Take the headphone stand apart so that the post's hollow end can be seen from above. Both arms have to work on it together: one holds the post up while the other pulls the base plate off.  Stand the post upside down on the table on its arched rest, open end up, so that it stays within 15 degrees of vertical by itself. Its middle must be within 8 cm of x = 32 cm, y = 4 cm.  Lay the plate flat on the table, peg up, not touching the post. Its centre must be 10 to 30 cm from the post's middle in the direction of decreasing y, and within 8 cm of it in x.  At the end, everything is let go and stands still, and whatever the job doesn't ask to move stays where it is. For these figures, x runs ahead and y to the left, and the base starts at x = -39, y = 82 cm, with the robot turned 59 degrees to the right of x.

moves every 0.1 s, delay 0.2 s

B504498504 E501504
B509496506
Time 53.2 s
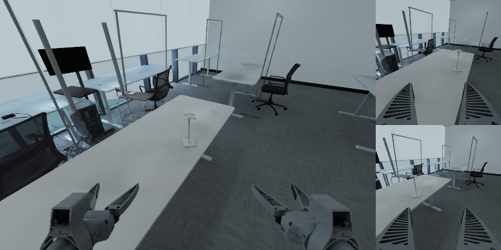C532 R565605324500533594600500500119e545559162 L439606325503534594600498498118e434556161 E500533

B513493508
B517491509
B518490509
B519489509
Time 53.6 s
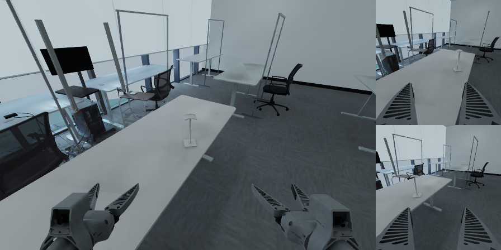C532 R565605324500533594600500500119e545559162 L439606325503534594600498498118e433556161 E500533

B519489510
B519489510
B519489510
B520489510
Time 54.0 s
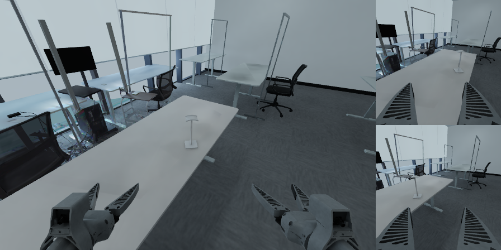C532 R565605324500533594600500500119e545559162 L439606325503534594600498498118e433556161 E500533

B520489509
B520489509
B520489509
B519489509
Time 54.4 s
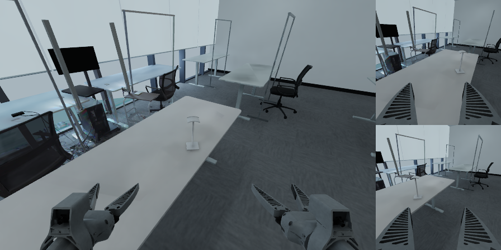C532 R565605324500533594600500500119e545559162 L439606325503534594600498498118e433556161 E500533

B519489509
B519489510
B519489510
B519489510
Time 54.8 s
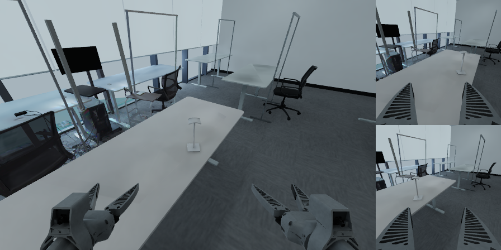C532 R565605324500533594600500500119e545559162 L439606325503534594600498498118e433556161 E500533

B519489509
B519489509
B519489509
B519489509
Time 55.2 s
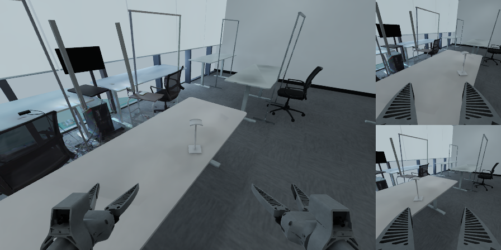C532 R565605324500533594600500500119e545559162 L439606325503534594600498498118e433556161 E500533

B519489509
B519489509
B519489510
B519489510
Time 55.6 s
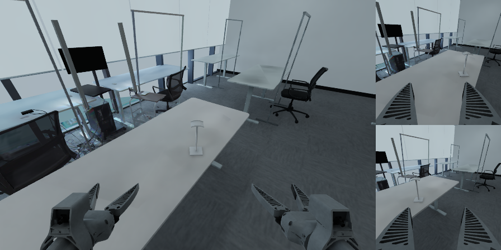C532 R565605324500533594600500500119e545559162 L439606325503534594600498498118e433556161 E500533

B520489510
B520489509
B520489509
B519489509
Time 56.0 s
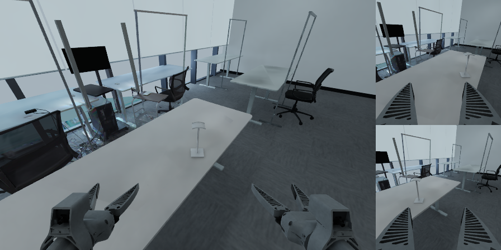C532 R565605324500533594600500500119e545559162 L439606325503534594600498498118e433556161 E500533

B519489509
B519489510
B519489510
B519489509
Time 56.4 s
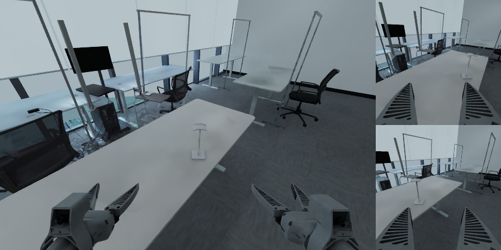C532 R565605324500533594600500500119e545559162 L439606325503534594600498498118e433556161 E500533

B519489509
B519489509
B519489510
B519489510
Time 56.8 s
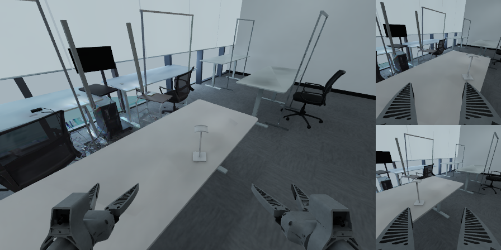C532 R565605324500533594600500500119e545559162 L439606325503534594600498498118e433556161 E500533

B519489510
B519489509
B519489509
B519489509
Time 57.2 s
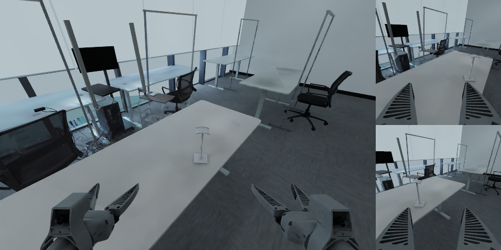C532 R565605324500533594600500500119e545559162 L439606325503534594600498498118e433556161 E500533

B519489509
B519489509
B519489509
B519489510
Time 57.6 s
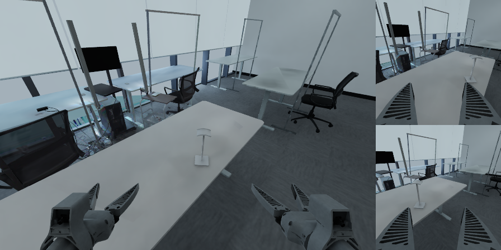C532 R565605324500533594600500500119e545559162 L439606325503534594600498498118e433556161 E500533

B519488510
B519488510
B519488509
B519489509
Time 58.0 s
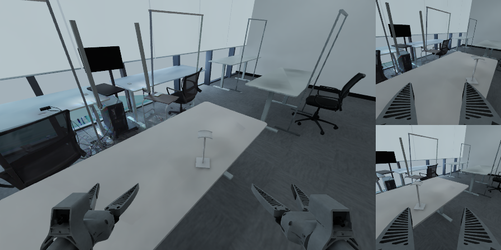C532 R565605324500533594600500500119e545559162 L439606325503534594600498498118e433556161 E500533

B519489509
B519489509
B519489510
B519489510
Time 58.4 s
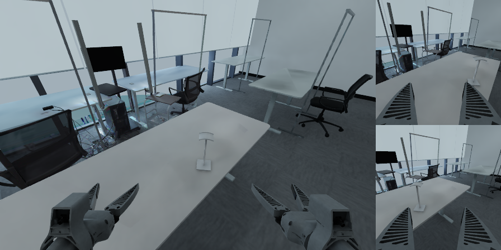C532 R565605324500533594600500500119e545559162 L439606325503534594600498498118e433556161 E500533

B519489510
B519489509
B519489509
B519489509
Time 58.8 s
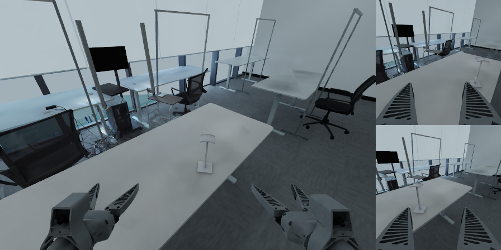C532 R565605324500533594600500500119e545559162 L439606325503534594600498498118e433556161 E500533

B519489509
B519489510
B519489510
B519488510
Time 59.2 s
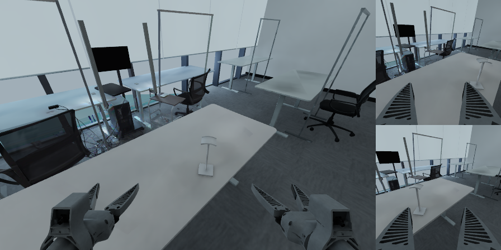C532 R565605324500533594600500500119e545559162 L439606325503534594600498498118e433556161 E500533

B519488509
B519488509
B519489509
B519489510
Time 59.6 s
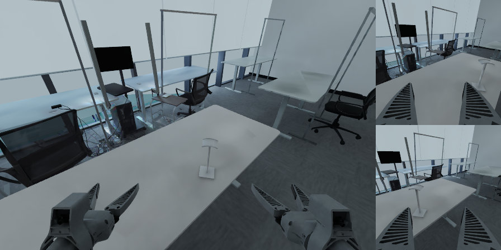C532 R565605324500533594600500500119e545559162 L439606325503534594600498498118e433556161 E500533

B518489510
B518489509
B518489509
B519489509
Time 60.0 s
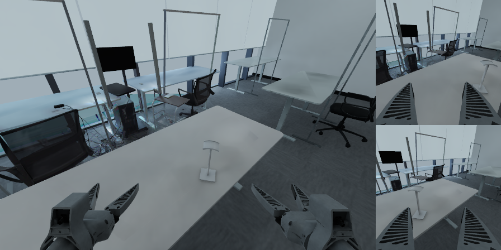C532 R565605324500533594600500500119e545559162 L439606325503534594600498498118e433556161 E500533

B519489510
B519489510
B519488509
B519488509
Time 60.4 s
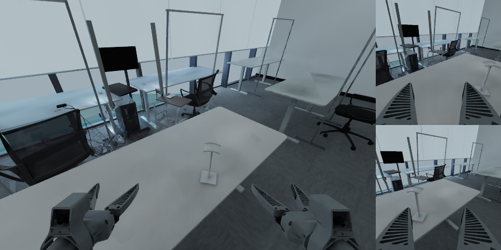C532 R565605324500533594600500500119e545559161 L439606325503534594600498498118e433556161 E500533

B519488509
B519489510
B519489510
B519489510
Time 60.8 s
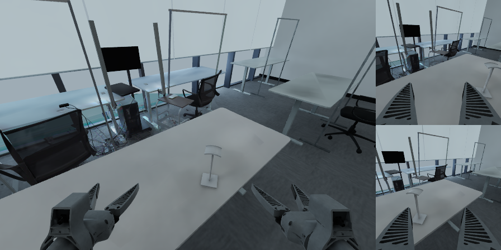C532 R565605324500533594600500500119e545559162 L439606325503534594600498498118e433556161 E500533

B518489509
B518489509
B518489509
B519489509
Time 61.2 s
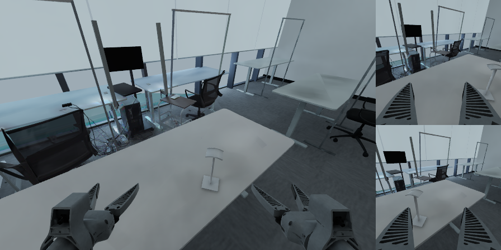C532 R565605324500533594600500500119e545559162 L439606325503534594600498498118e433556161 E500533

B519489510
B519488510
B519488510
B519488509
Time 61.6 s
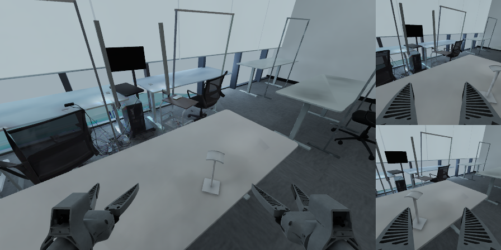C532 R565605324500533594600500500119e545559162 L439606325503534594600498498118e433556161 E500533

B518489509
B518489509
B518489510
B519489510
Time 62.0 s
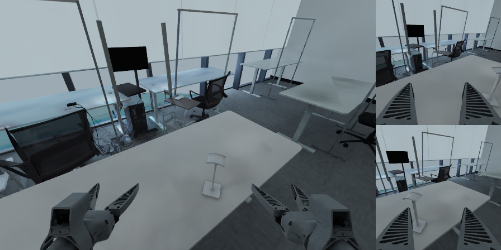C532 R565605324500533594600500500119e545559162 L439606325503534594600498498118e433556161 E500533

B519489510
B519488509
B519488509
B518488509
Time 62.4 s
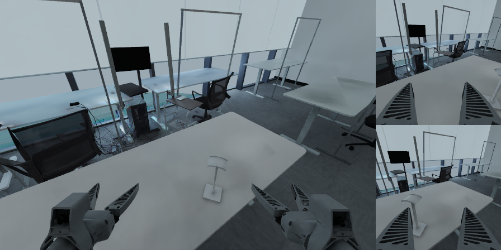C532 R565605324500533594600500500119e545559162 L439606325503534594600498498118e433556161 E500533

B518489509
B518489509
B519489509
B519489510
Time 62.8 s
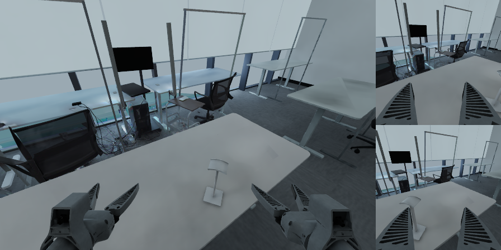C532 R565605324500533594600500500119e545559162 L439606325503534594600498498118e433556161 E500533

B519489510
B519489510
B519489509
B518489509
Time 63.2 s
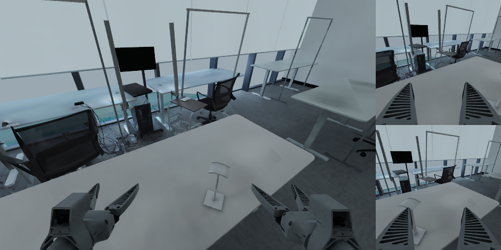C532 R565605324500533594600500500119e545559162 L439606325503534594600498498118e433556161 E500533

B518488509
B518489509
B518488510
B519489510
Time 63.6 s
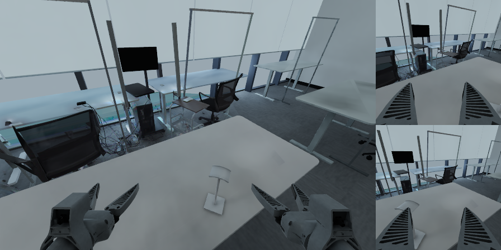C532 R565605324500533594600500500119e545559162 L439606325503534594600498498118e433556161 E500533

B519489510
B514491507
B510493504
B506496502
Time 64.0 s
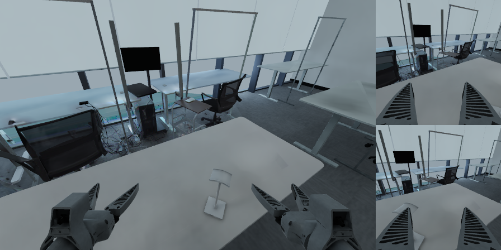C532 R565605324500533594600500500119e545559161 L439606325503534594600498498118e433556161 E500533

hold
hold
hold
hold
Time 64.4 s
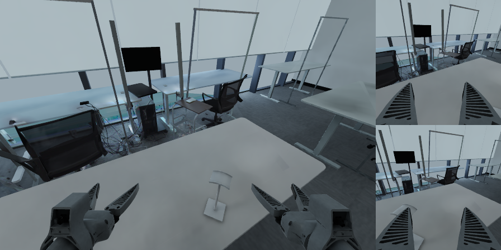C532 R565605324500533594600500500119e546559162 L439606325503534594600498498118e433556161 E500533

R500502500500499500500 L504502500
R500504500500498500500 L508504500501501500500
R501509502499494500500 L516510501503503501500
R501511503498492500500 L524515503504503501500
R500518504497489500500 L535521504504504500500
R500523504497487499500 L542524505505506500500
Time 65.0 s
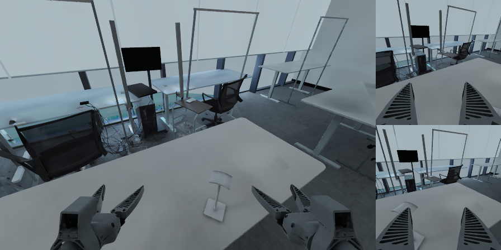C532 R565608324493535593600500507119e550563163 L445611325506532595600498495118e433559163 E500533

R501525505497486499500 L545526505506506500500
R501525505497485499500 L546527505507506500500
R501525506497485499500 L547527506507506500500
R502525506497485499500 L547527506507506500500
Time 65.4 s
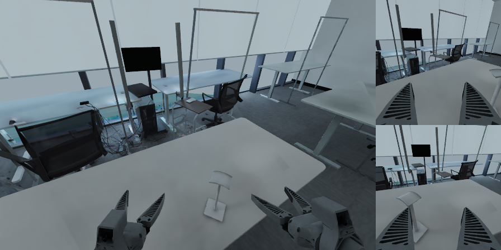C532 R566619325475540588596500527119e562573169 L464622326514525596599498486118e433568168 E500533

R502524506497485498500 L547527506507506500500
R502523507498485498500 L547527506507506500500
R502522507499485498500 L547527507507506500500
R504522507499485497500 L547526508506506499500
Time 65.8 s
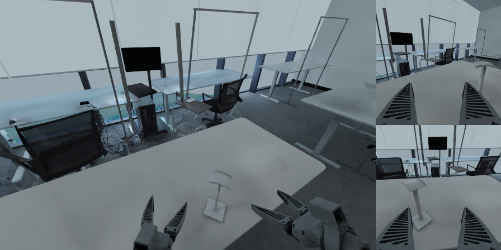C532 R566630326458545579588501547119e577581179 L484635328522517596597499478118e435581177 E500533

R504522507498485497500 L548526508506506499500
R504522507498485497500 L548525507507506499500
R502522507499485497500 L546525507507506498500
R502522507499485497500 L545524508507506498500
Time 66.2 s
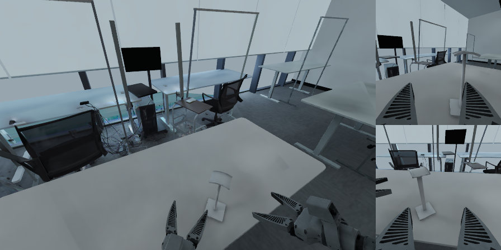C532 R568640328444549567577501564119e589585191 L504648329531509595595499469118e438593192 E500533

R502518506499487497500 L539519508506505499500
R503514506500490497500 L532514507505504499500
R501509504500493498500 L521508505503503499500
R501505503500496499500 L514503504502502499500
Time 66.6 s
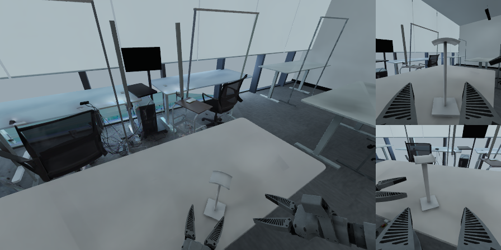C532 R568649330435552555564500577119e597588203 L519658330538502593593500462118e442602208 E500533

R500502502 L507499502
Re506496501 L504497501
R498500499e505496500 L502497500
R499501498 L502497499
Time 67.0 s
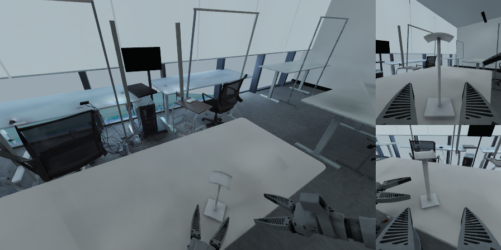C532 R569650331434553553562499578119e599588207 L522659332539501592592500461118e444604214 E500533

R498501497 L502497499
R498501497 L502497499
R498501498 L501498500
hold
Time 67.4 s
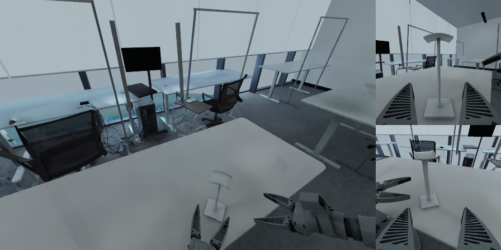C532 R569650331434553553562499579119e600587207 L523658332539501592592500461118e444604214 E500533

hold
hold
hold
L506500513500500500460
L512500526501500500460
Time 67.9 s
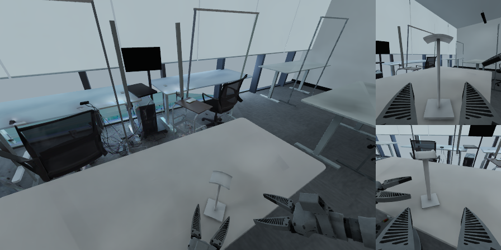C532 R569650331434553553562499579119e600587206 L523658332539500592592500461118e445604216 E500533

L513500531500500500460
L508499521500500500468
L506501517500500500478
L506503517
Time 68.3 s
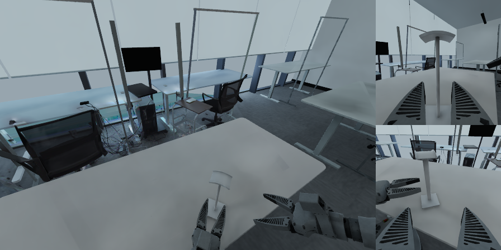C532 R568650331434553553562499579119e600587206 L527657341539499592592500461046e447605222 E500533

L505500517
L504501514e498502516
L502502512e496502515
L498504511
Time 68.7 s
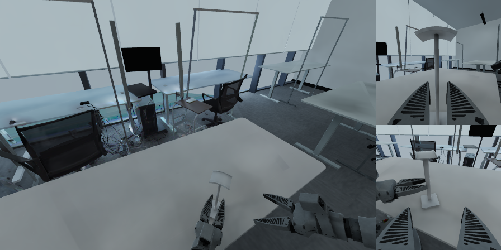C532 R568650331434553553562499579119e600587206 L531657346540499592592500460041e449606228 E500533

L498504508
L499504507
L500503507
L500503507
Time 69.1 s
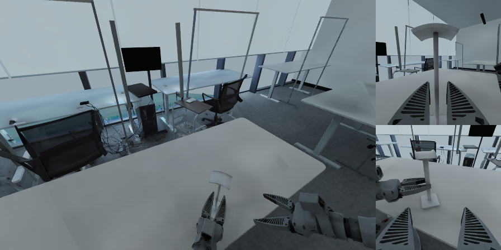C532 R568650331434553553562499579119e600587206 L532657349540499592592501460041e449607232 E500533

L500503507
L498503505
L497503503e496500504
L497503501
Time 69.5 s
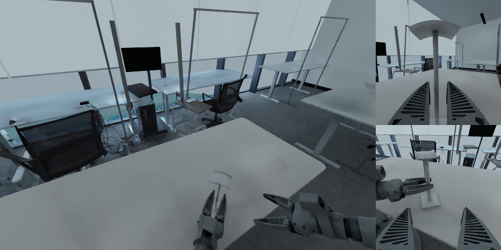C532 R568650331434553553562499579119e600587206 L532657351540499592592501460041e449607234 E500533

L495504502
L496503502
L496503502
L497503501
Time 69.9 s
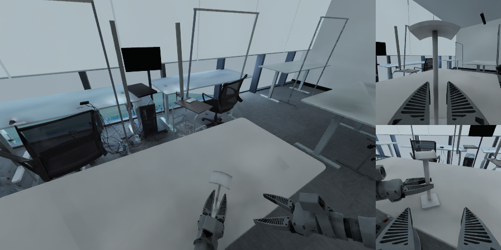C532 R568650331434553553562499579119e600587206 L533657351540499592592500460041e449607235 E500533

L499502500
hold
hold
hold
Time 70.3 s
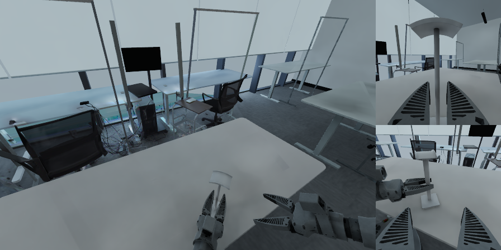C532 R568650331434553553562499579119e600587206 L532658351539499592592500461041e449607235 E500533

L500499500500500500460
L500500500500501500460
L500500500500501500480
L501501499500500500491
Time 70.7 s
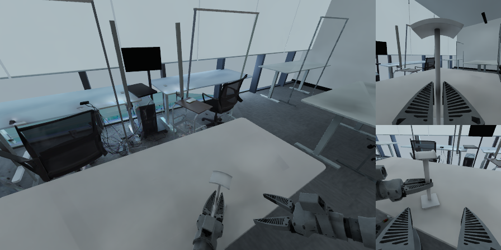C532 R568650331434553553562499579119e600587206 L532658351539499592592500461010e449607235 E500533

L501501499500500500491
L501501499500500500491
R497500502 L501496499
R493500505 L501492500
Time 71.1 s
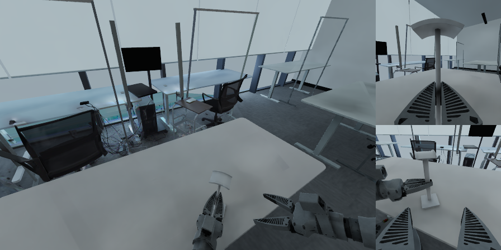C532 R568650331434553553562499579119e600587207 L532658351539499592592500461010e448607234 E500533

R484501513 L497479504500502500491
R478501521 L493470509500503500491
R470500529 L486465517500505500491
R463499534 L482464523500507500491
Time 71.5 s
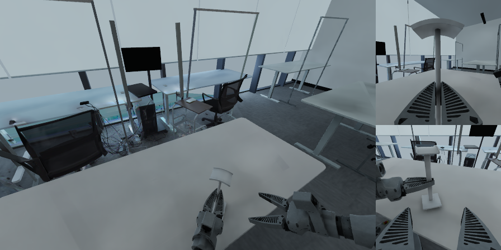C532 R561651334433553552561500579119e599589209 L531651354541500591591500459010e445606229 E500533

R460498538 L476470531501508500491
R460498541 L474479536501510500491
R460497542 L474487538501510501491
R459495542 L477491536502510501491
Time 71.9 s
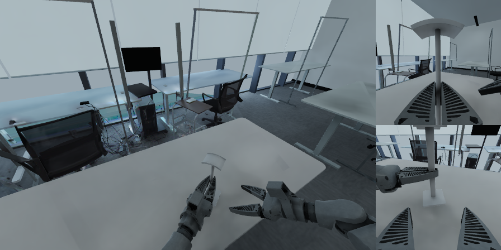C532 R544653346433553551561501579119e595594219 L522641365552500586586499448010e436606228 E500533

R464495538 L482494529502508501491
R469495535 L485495524502505501491
R474501531 L492495514501503500491
R477504528 L495494508
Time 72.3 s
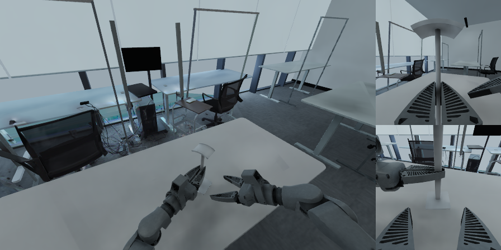C532 R528653359433553552561500579119e590599231 L515640377561501579579500439010e428605239 E500533

R477510527 L498495503
R476515527 L499497502
R476515526 L500497501
R477513526 L500497501
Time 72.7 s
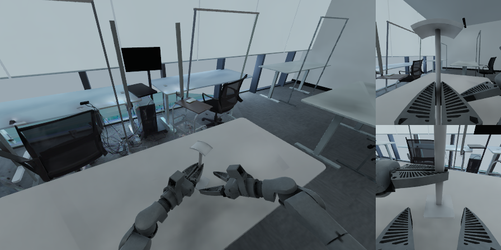C532 R517659368433554551561500579119e583602240 L513639379561500579579500439010e427605242 E500533

R482509522 L500497501
R486505518 L500496500
R491503513 L500497500
R493502510 L500498500
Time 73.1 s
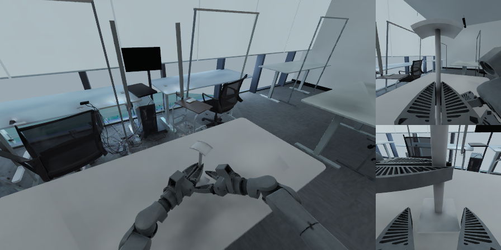C532 R510665375433553552561500579119e576604247 L513639379561500579579500439010e427605242 E500533

R496500508
R497499506
R499498504
R500498503
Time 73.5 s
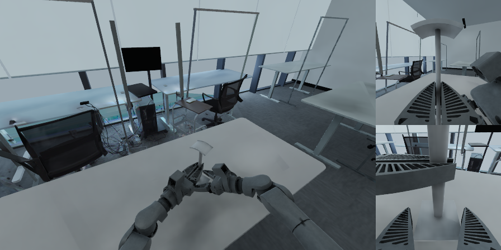C532 R507666377433553552562500579119e574604249 L514639379562500579579500438010e427605242 E500533

R501498504
R501498504
R500498503
R500499502
hold
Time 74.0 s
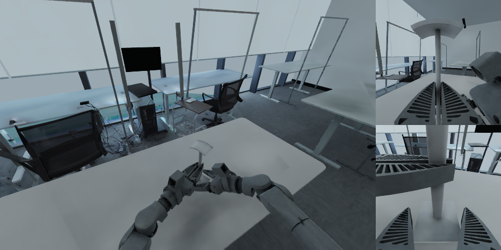C532 R507666377433553552562500579119e574604250 L514639379562500579579500438010e427605242 E500533

hold
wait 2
R500500500501499500460
R500500500501499500460
R500500499500500500460
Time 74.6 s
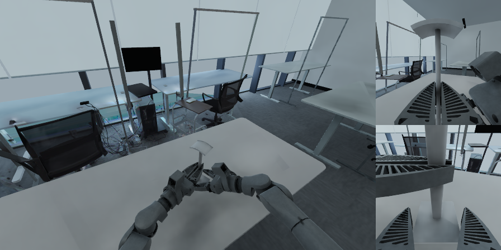C532 R508665378433553553561499579098e574604250 L513639379562500579579500438010e427605242 E500533

R500500499500500500460
R500501499499500500460
R500501499499500500460
R500506499
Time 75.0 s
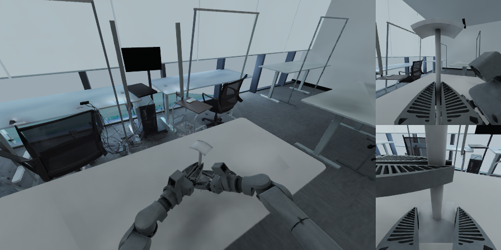C532 R507665378433553553561499579090e574604250 L513638379561500579579500439010e427605242 E500533

R500511499
R501516500
R502518500 L501497500
R501514501 L500497501
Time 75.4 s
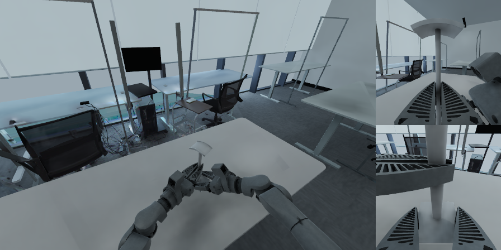C532 R507669377433553552561500579090e573604250 L513639379562500579579500438010e427605242 E500533

R499508502
R498506503
R498504502
R499502502
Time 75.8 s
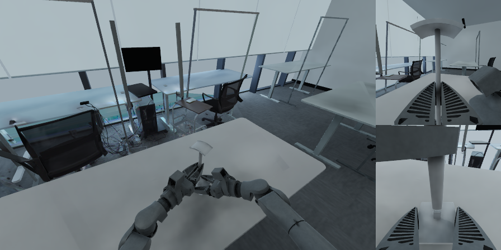C532 R508675377433554552561500579089e572604251 L514639379562500579579500438010e427605242 E500533

R499502502
R498503502
R498503502
R499502503
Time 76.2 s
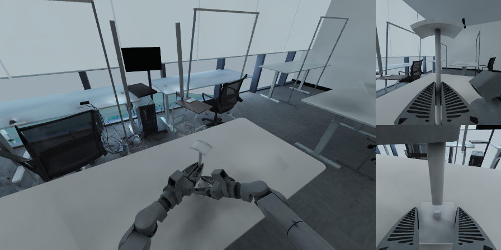C532 R508677377433554552561500579089e571604252 L513639379562500579579500438010e427605242 E500533

R499500503
R498498502
R498497502
R499498502
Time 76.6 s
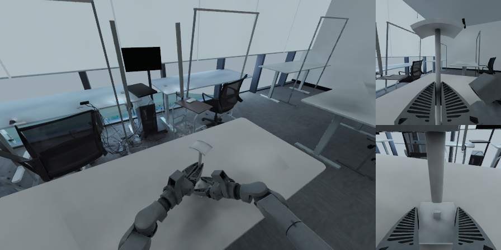C532 R508678377433554552561500579089e570604252 L513639379562500579579500438010e427605242 E500533

R499498501
hold
hold
hold
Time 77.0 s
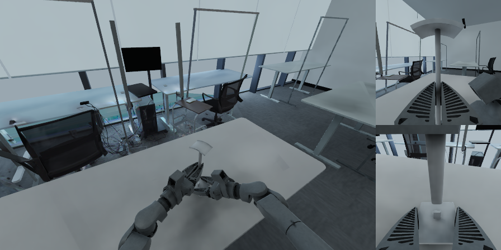C532 R508677378433553552561499579089e570604253 L513639379562500579579500438010e427605242 E500533

hold
R503500503500501500490
R506500506500503500490
R515500515500506500490 L500500500501501501491
R523500522500509500490
R532501531500513500490 L499499500506500507491
R536500536500516501490 L499500500510500513491
R538500538499517501490 L498500501516500521491
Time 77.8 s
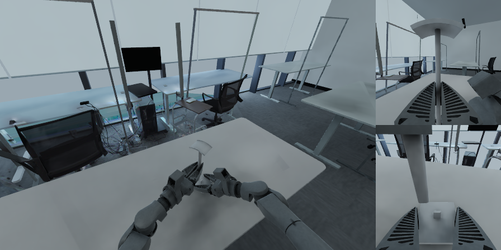C532 R515677386440553560570498571089e569604254 L513639379561500579579505439010e426604243 E500533

R538500539499517501490 L496499502520500527491
R535502536500516501490 L494499503524501532491
R531504531500514501490 L493498504527501535491
R522505524500510501490 L492499504528500536491
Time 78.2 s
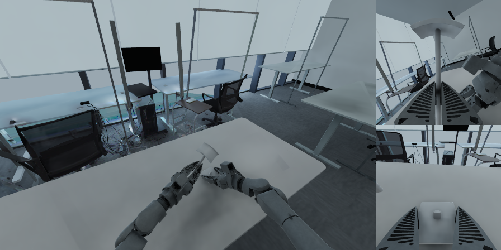C532 R531678401456553572585498553089e565603259 L511639380561500579569549447010e422603246 E500533

R516503519500507501490 L492499504527500536491
R510502511500504501490 L491500506526499536491
R506501506 L490499507527499536491
R504503504 L490499506527499536491
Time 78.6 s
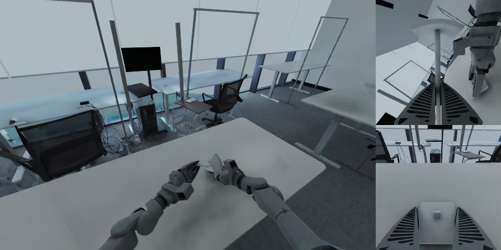C532 R537681407463553576589498545089e562602264 L509639381561500579530592476010e417600249 E500533

R503503503 L489499507527499537491
R502503502 L490498507527499536491
R502503502 L489497508528499536491
R501502501 L489499507528498536491
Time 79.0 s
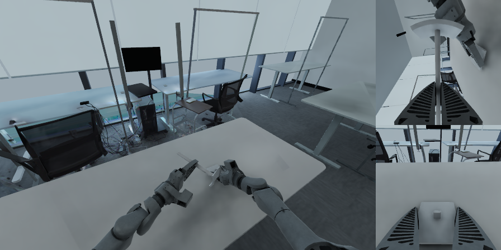C532 R538683408463553576590499544089e561601266 L507639383561501579479596515010e413598252 E500533

R500501501 L488502507527498536491
L489508507527498536491
L488512509527498537491
L489517508525498533491
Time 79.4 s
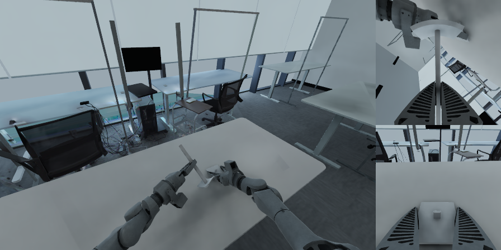C532 R538684408463553577590499544089e561601266 L504641385560500580436560548010e413597256 E500533

L490518508523499529491
L493518506517499523491
L495513506513499517491
L498508504507500509491
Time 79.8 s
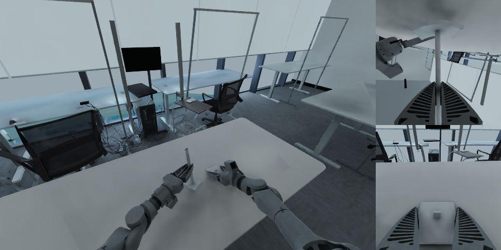C532 R538684408463553577590499544089e561600266 L500650386559500581420511559010e418597263 E500533

L499505503503500504491
L501504500
L502505499
L503504499
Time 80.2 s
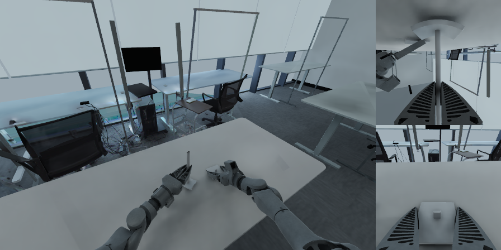C532 R538684408463553577590499544089e561600266 L499653388558500581419500558010e422597267 E500533

L503504499
L502502499
L502502499
L501502499
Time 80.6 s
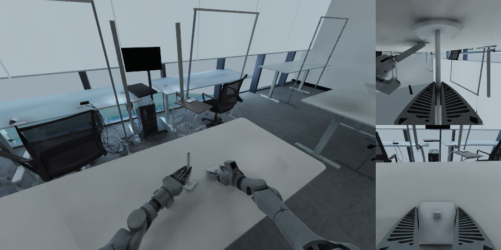C532 R538684408463553577590499544089e561600266 L500654388558500581419500558010e424597269 E500533

L501502499
L501502499
L501502499
L500502499
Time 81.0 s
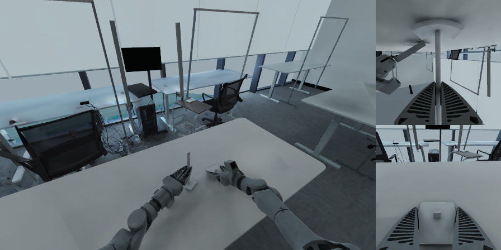C532 R538684408463553577590499544089e561600266 L500654388559499581419499559010e425597269 E500533

L500502499
L500502499
hold
R500500500500500500532 L500501499500500500540
R500500500500500500532 L500501499500500500540
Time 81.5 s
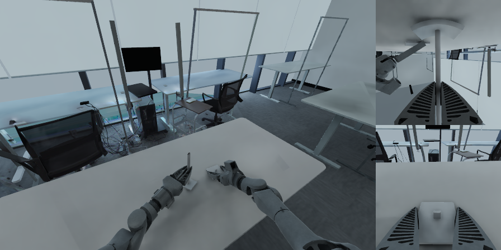C532 R538684408463553577590499544089e561600267 L500654388559499581419499559010e425597270 E500533

R500500500500500500528 L500500500500500500534
R500500500500500500505 L501498501501500500511
L501498501501500500505
L501497500
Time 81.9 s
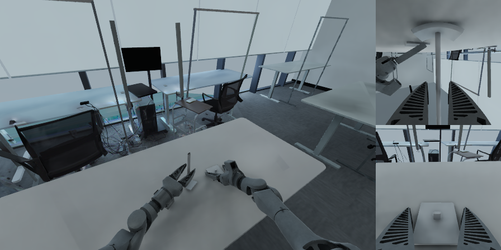C532 R538684408463553577590499544119e561600267 L500656387559500581419499559052e425597270 E500533

hold
hold
R500494499 L496500496
R501488499 L493500491
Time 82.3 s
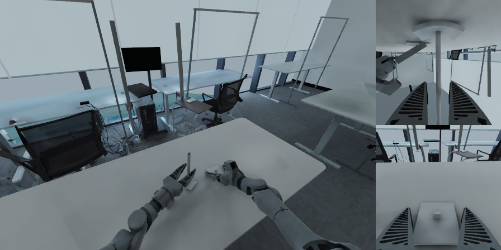C532 R538684408463553577590499544119e561601266 L500655388559499581419499559053e425597269 E500533

R507480490 L485498480
R511471483 L478497471
R514473473 L474493466
R517478467 L474488466
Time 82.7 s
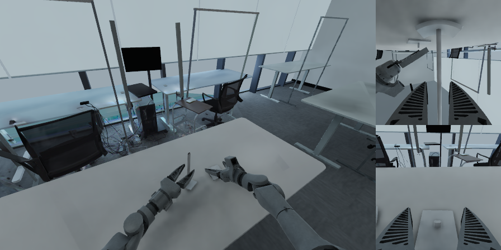C532 R538672408463551577590498544119e564602260 L496652381559498581419499559053e418597263 E500533

R515491472 L481491474
R510501479 L487497483
R507505488 L492500493
R505505494 L495502499
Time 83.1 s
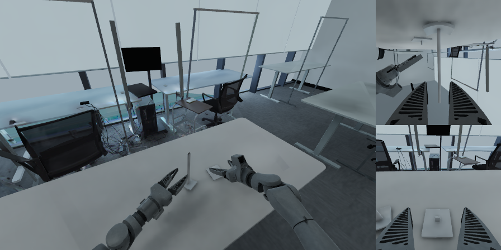C532 R542665399463552577590498544119e569605250 L489647371560498580420498560053e406594252 E500533

R504504497 L496502502
R504504497 L496502502
R504504497 L496502502
R503503498 L497501501
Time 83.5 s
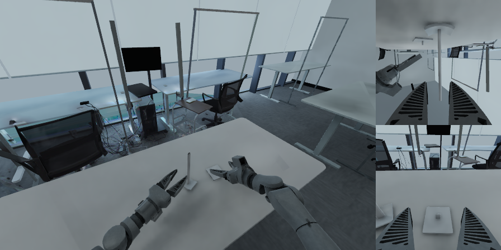C532 R543665398463552577590498544119e569605249 L488647370559499580420498559053e405594251 E500533

R502501499 L498501501
hold
hold
hold
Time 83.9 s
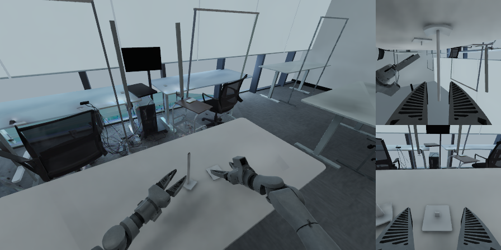C532 R543666397463552577590499544119e569605248 L488647370559499581419499559053e404594251 E500533

hold
hold
hold
hold
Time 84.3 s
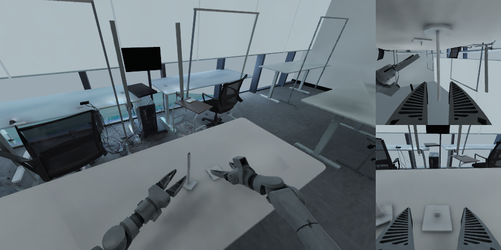C532 R543666397463553577590499544119e570605248 L487647370559499581419499559053e404594251 E500533

hold
hold
hold
hold
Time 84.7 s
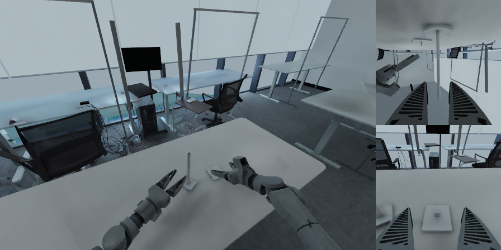C532 R543666397463553577590499544119e570605248 L488647370559499581419499559053e404594251 E500533

hold
hold
hold
hold
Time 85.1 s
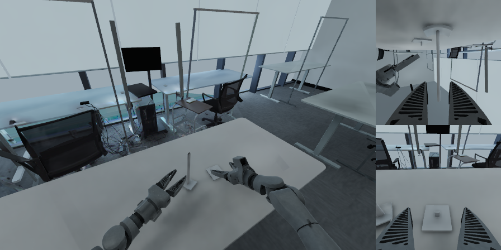C532 R543666397463553577590499544119e570605248 L488647370559499581419499559053e404594251 E500533

done
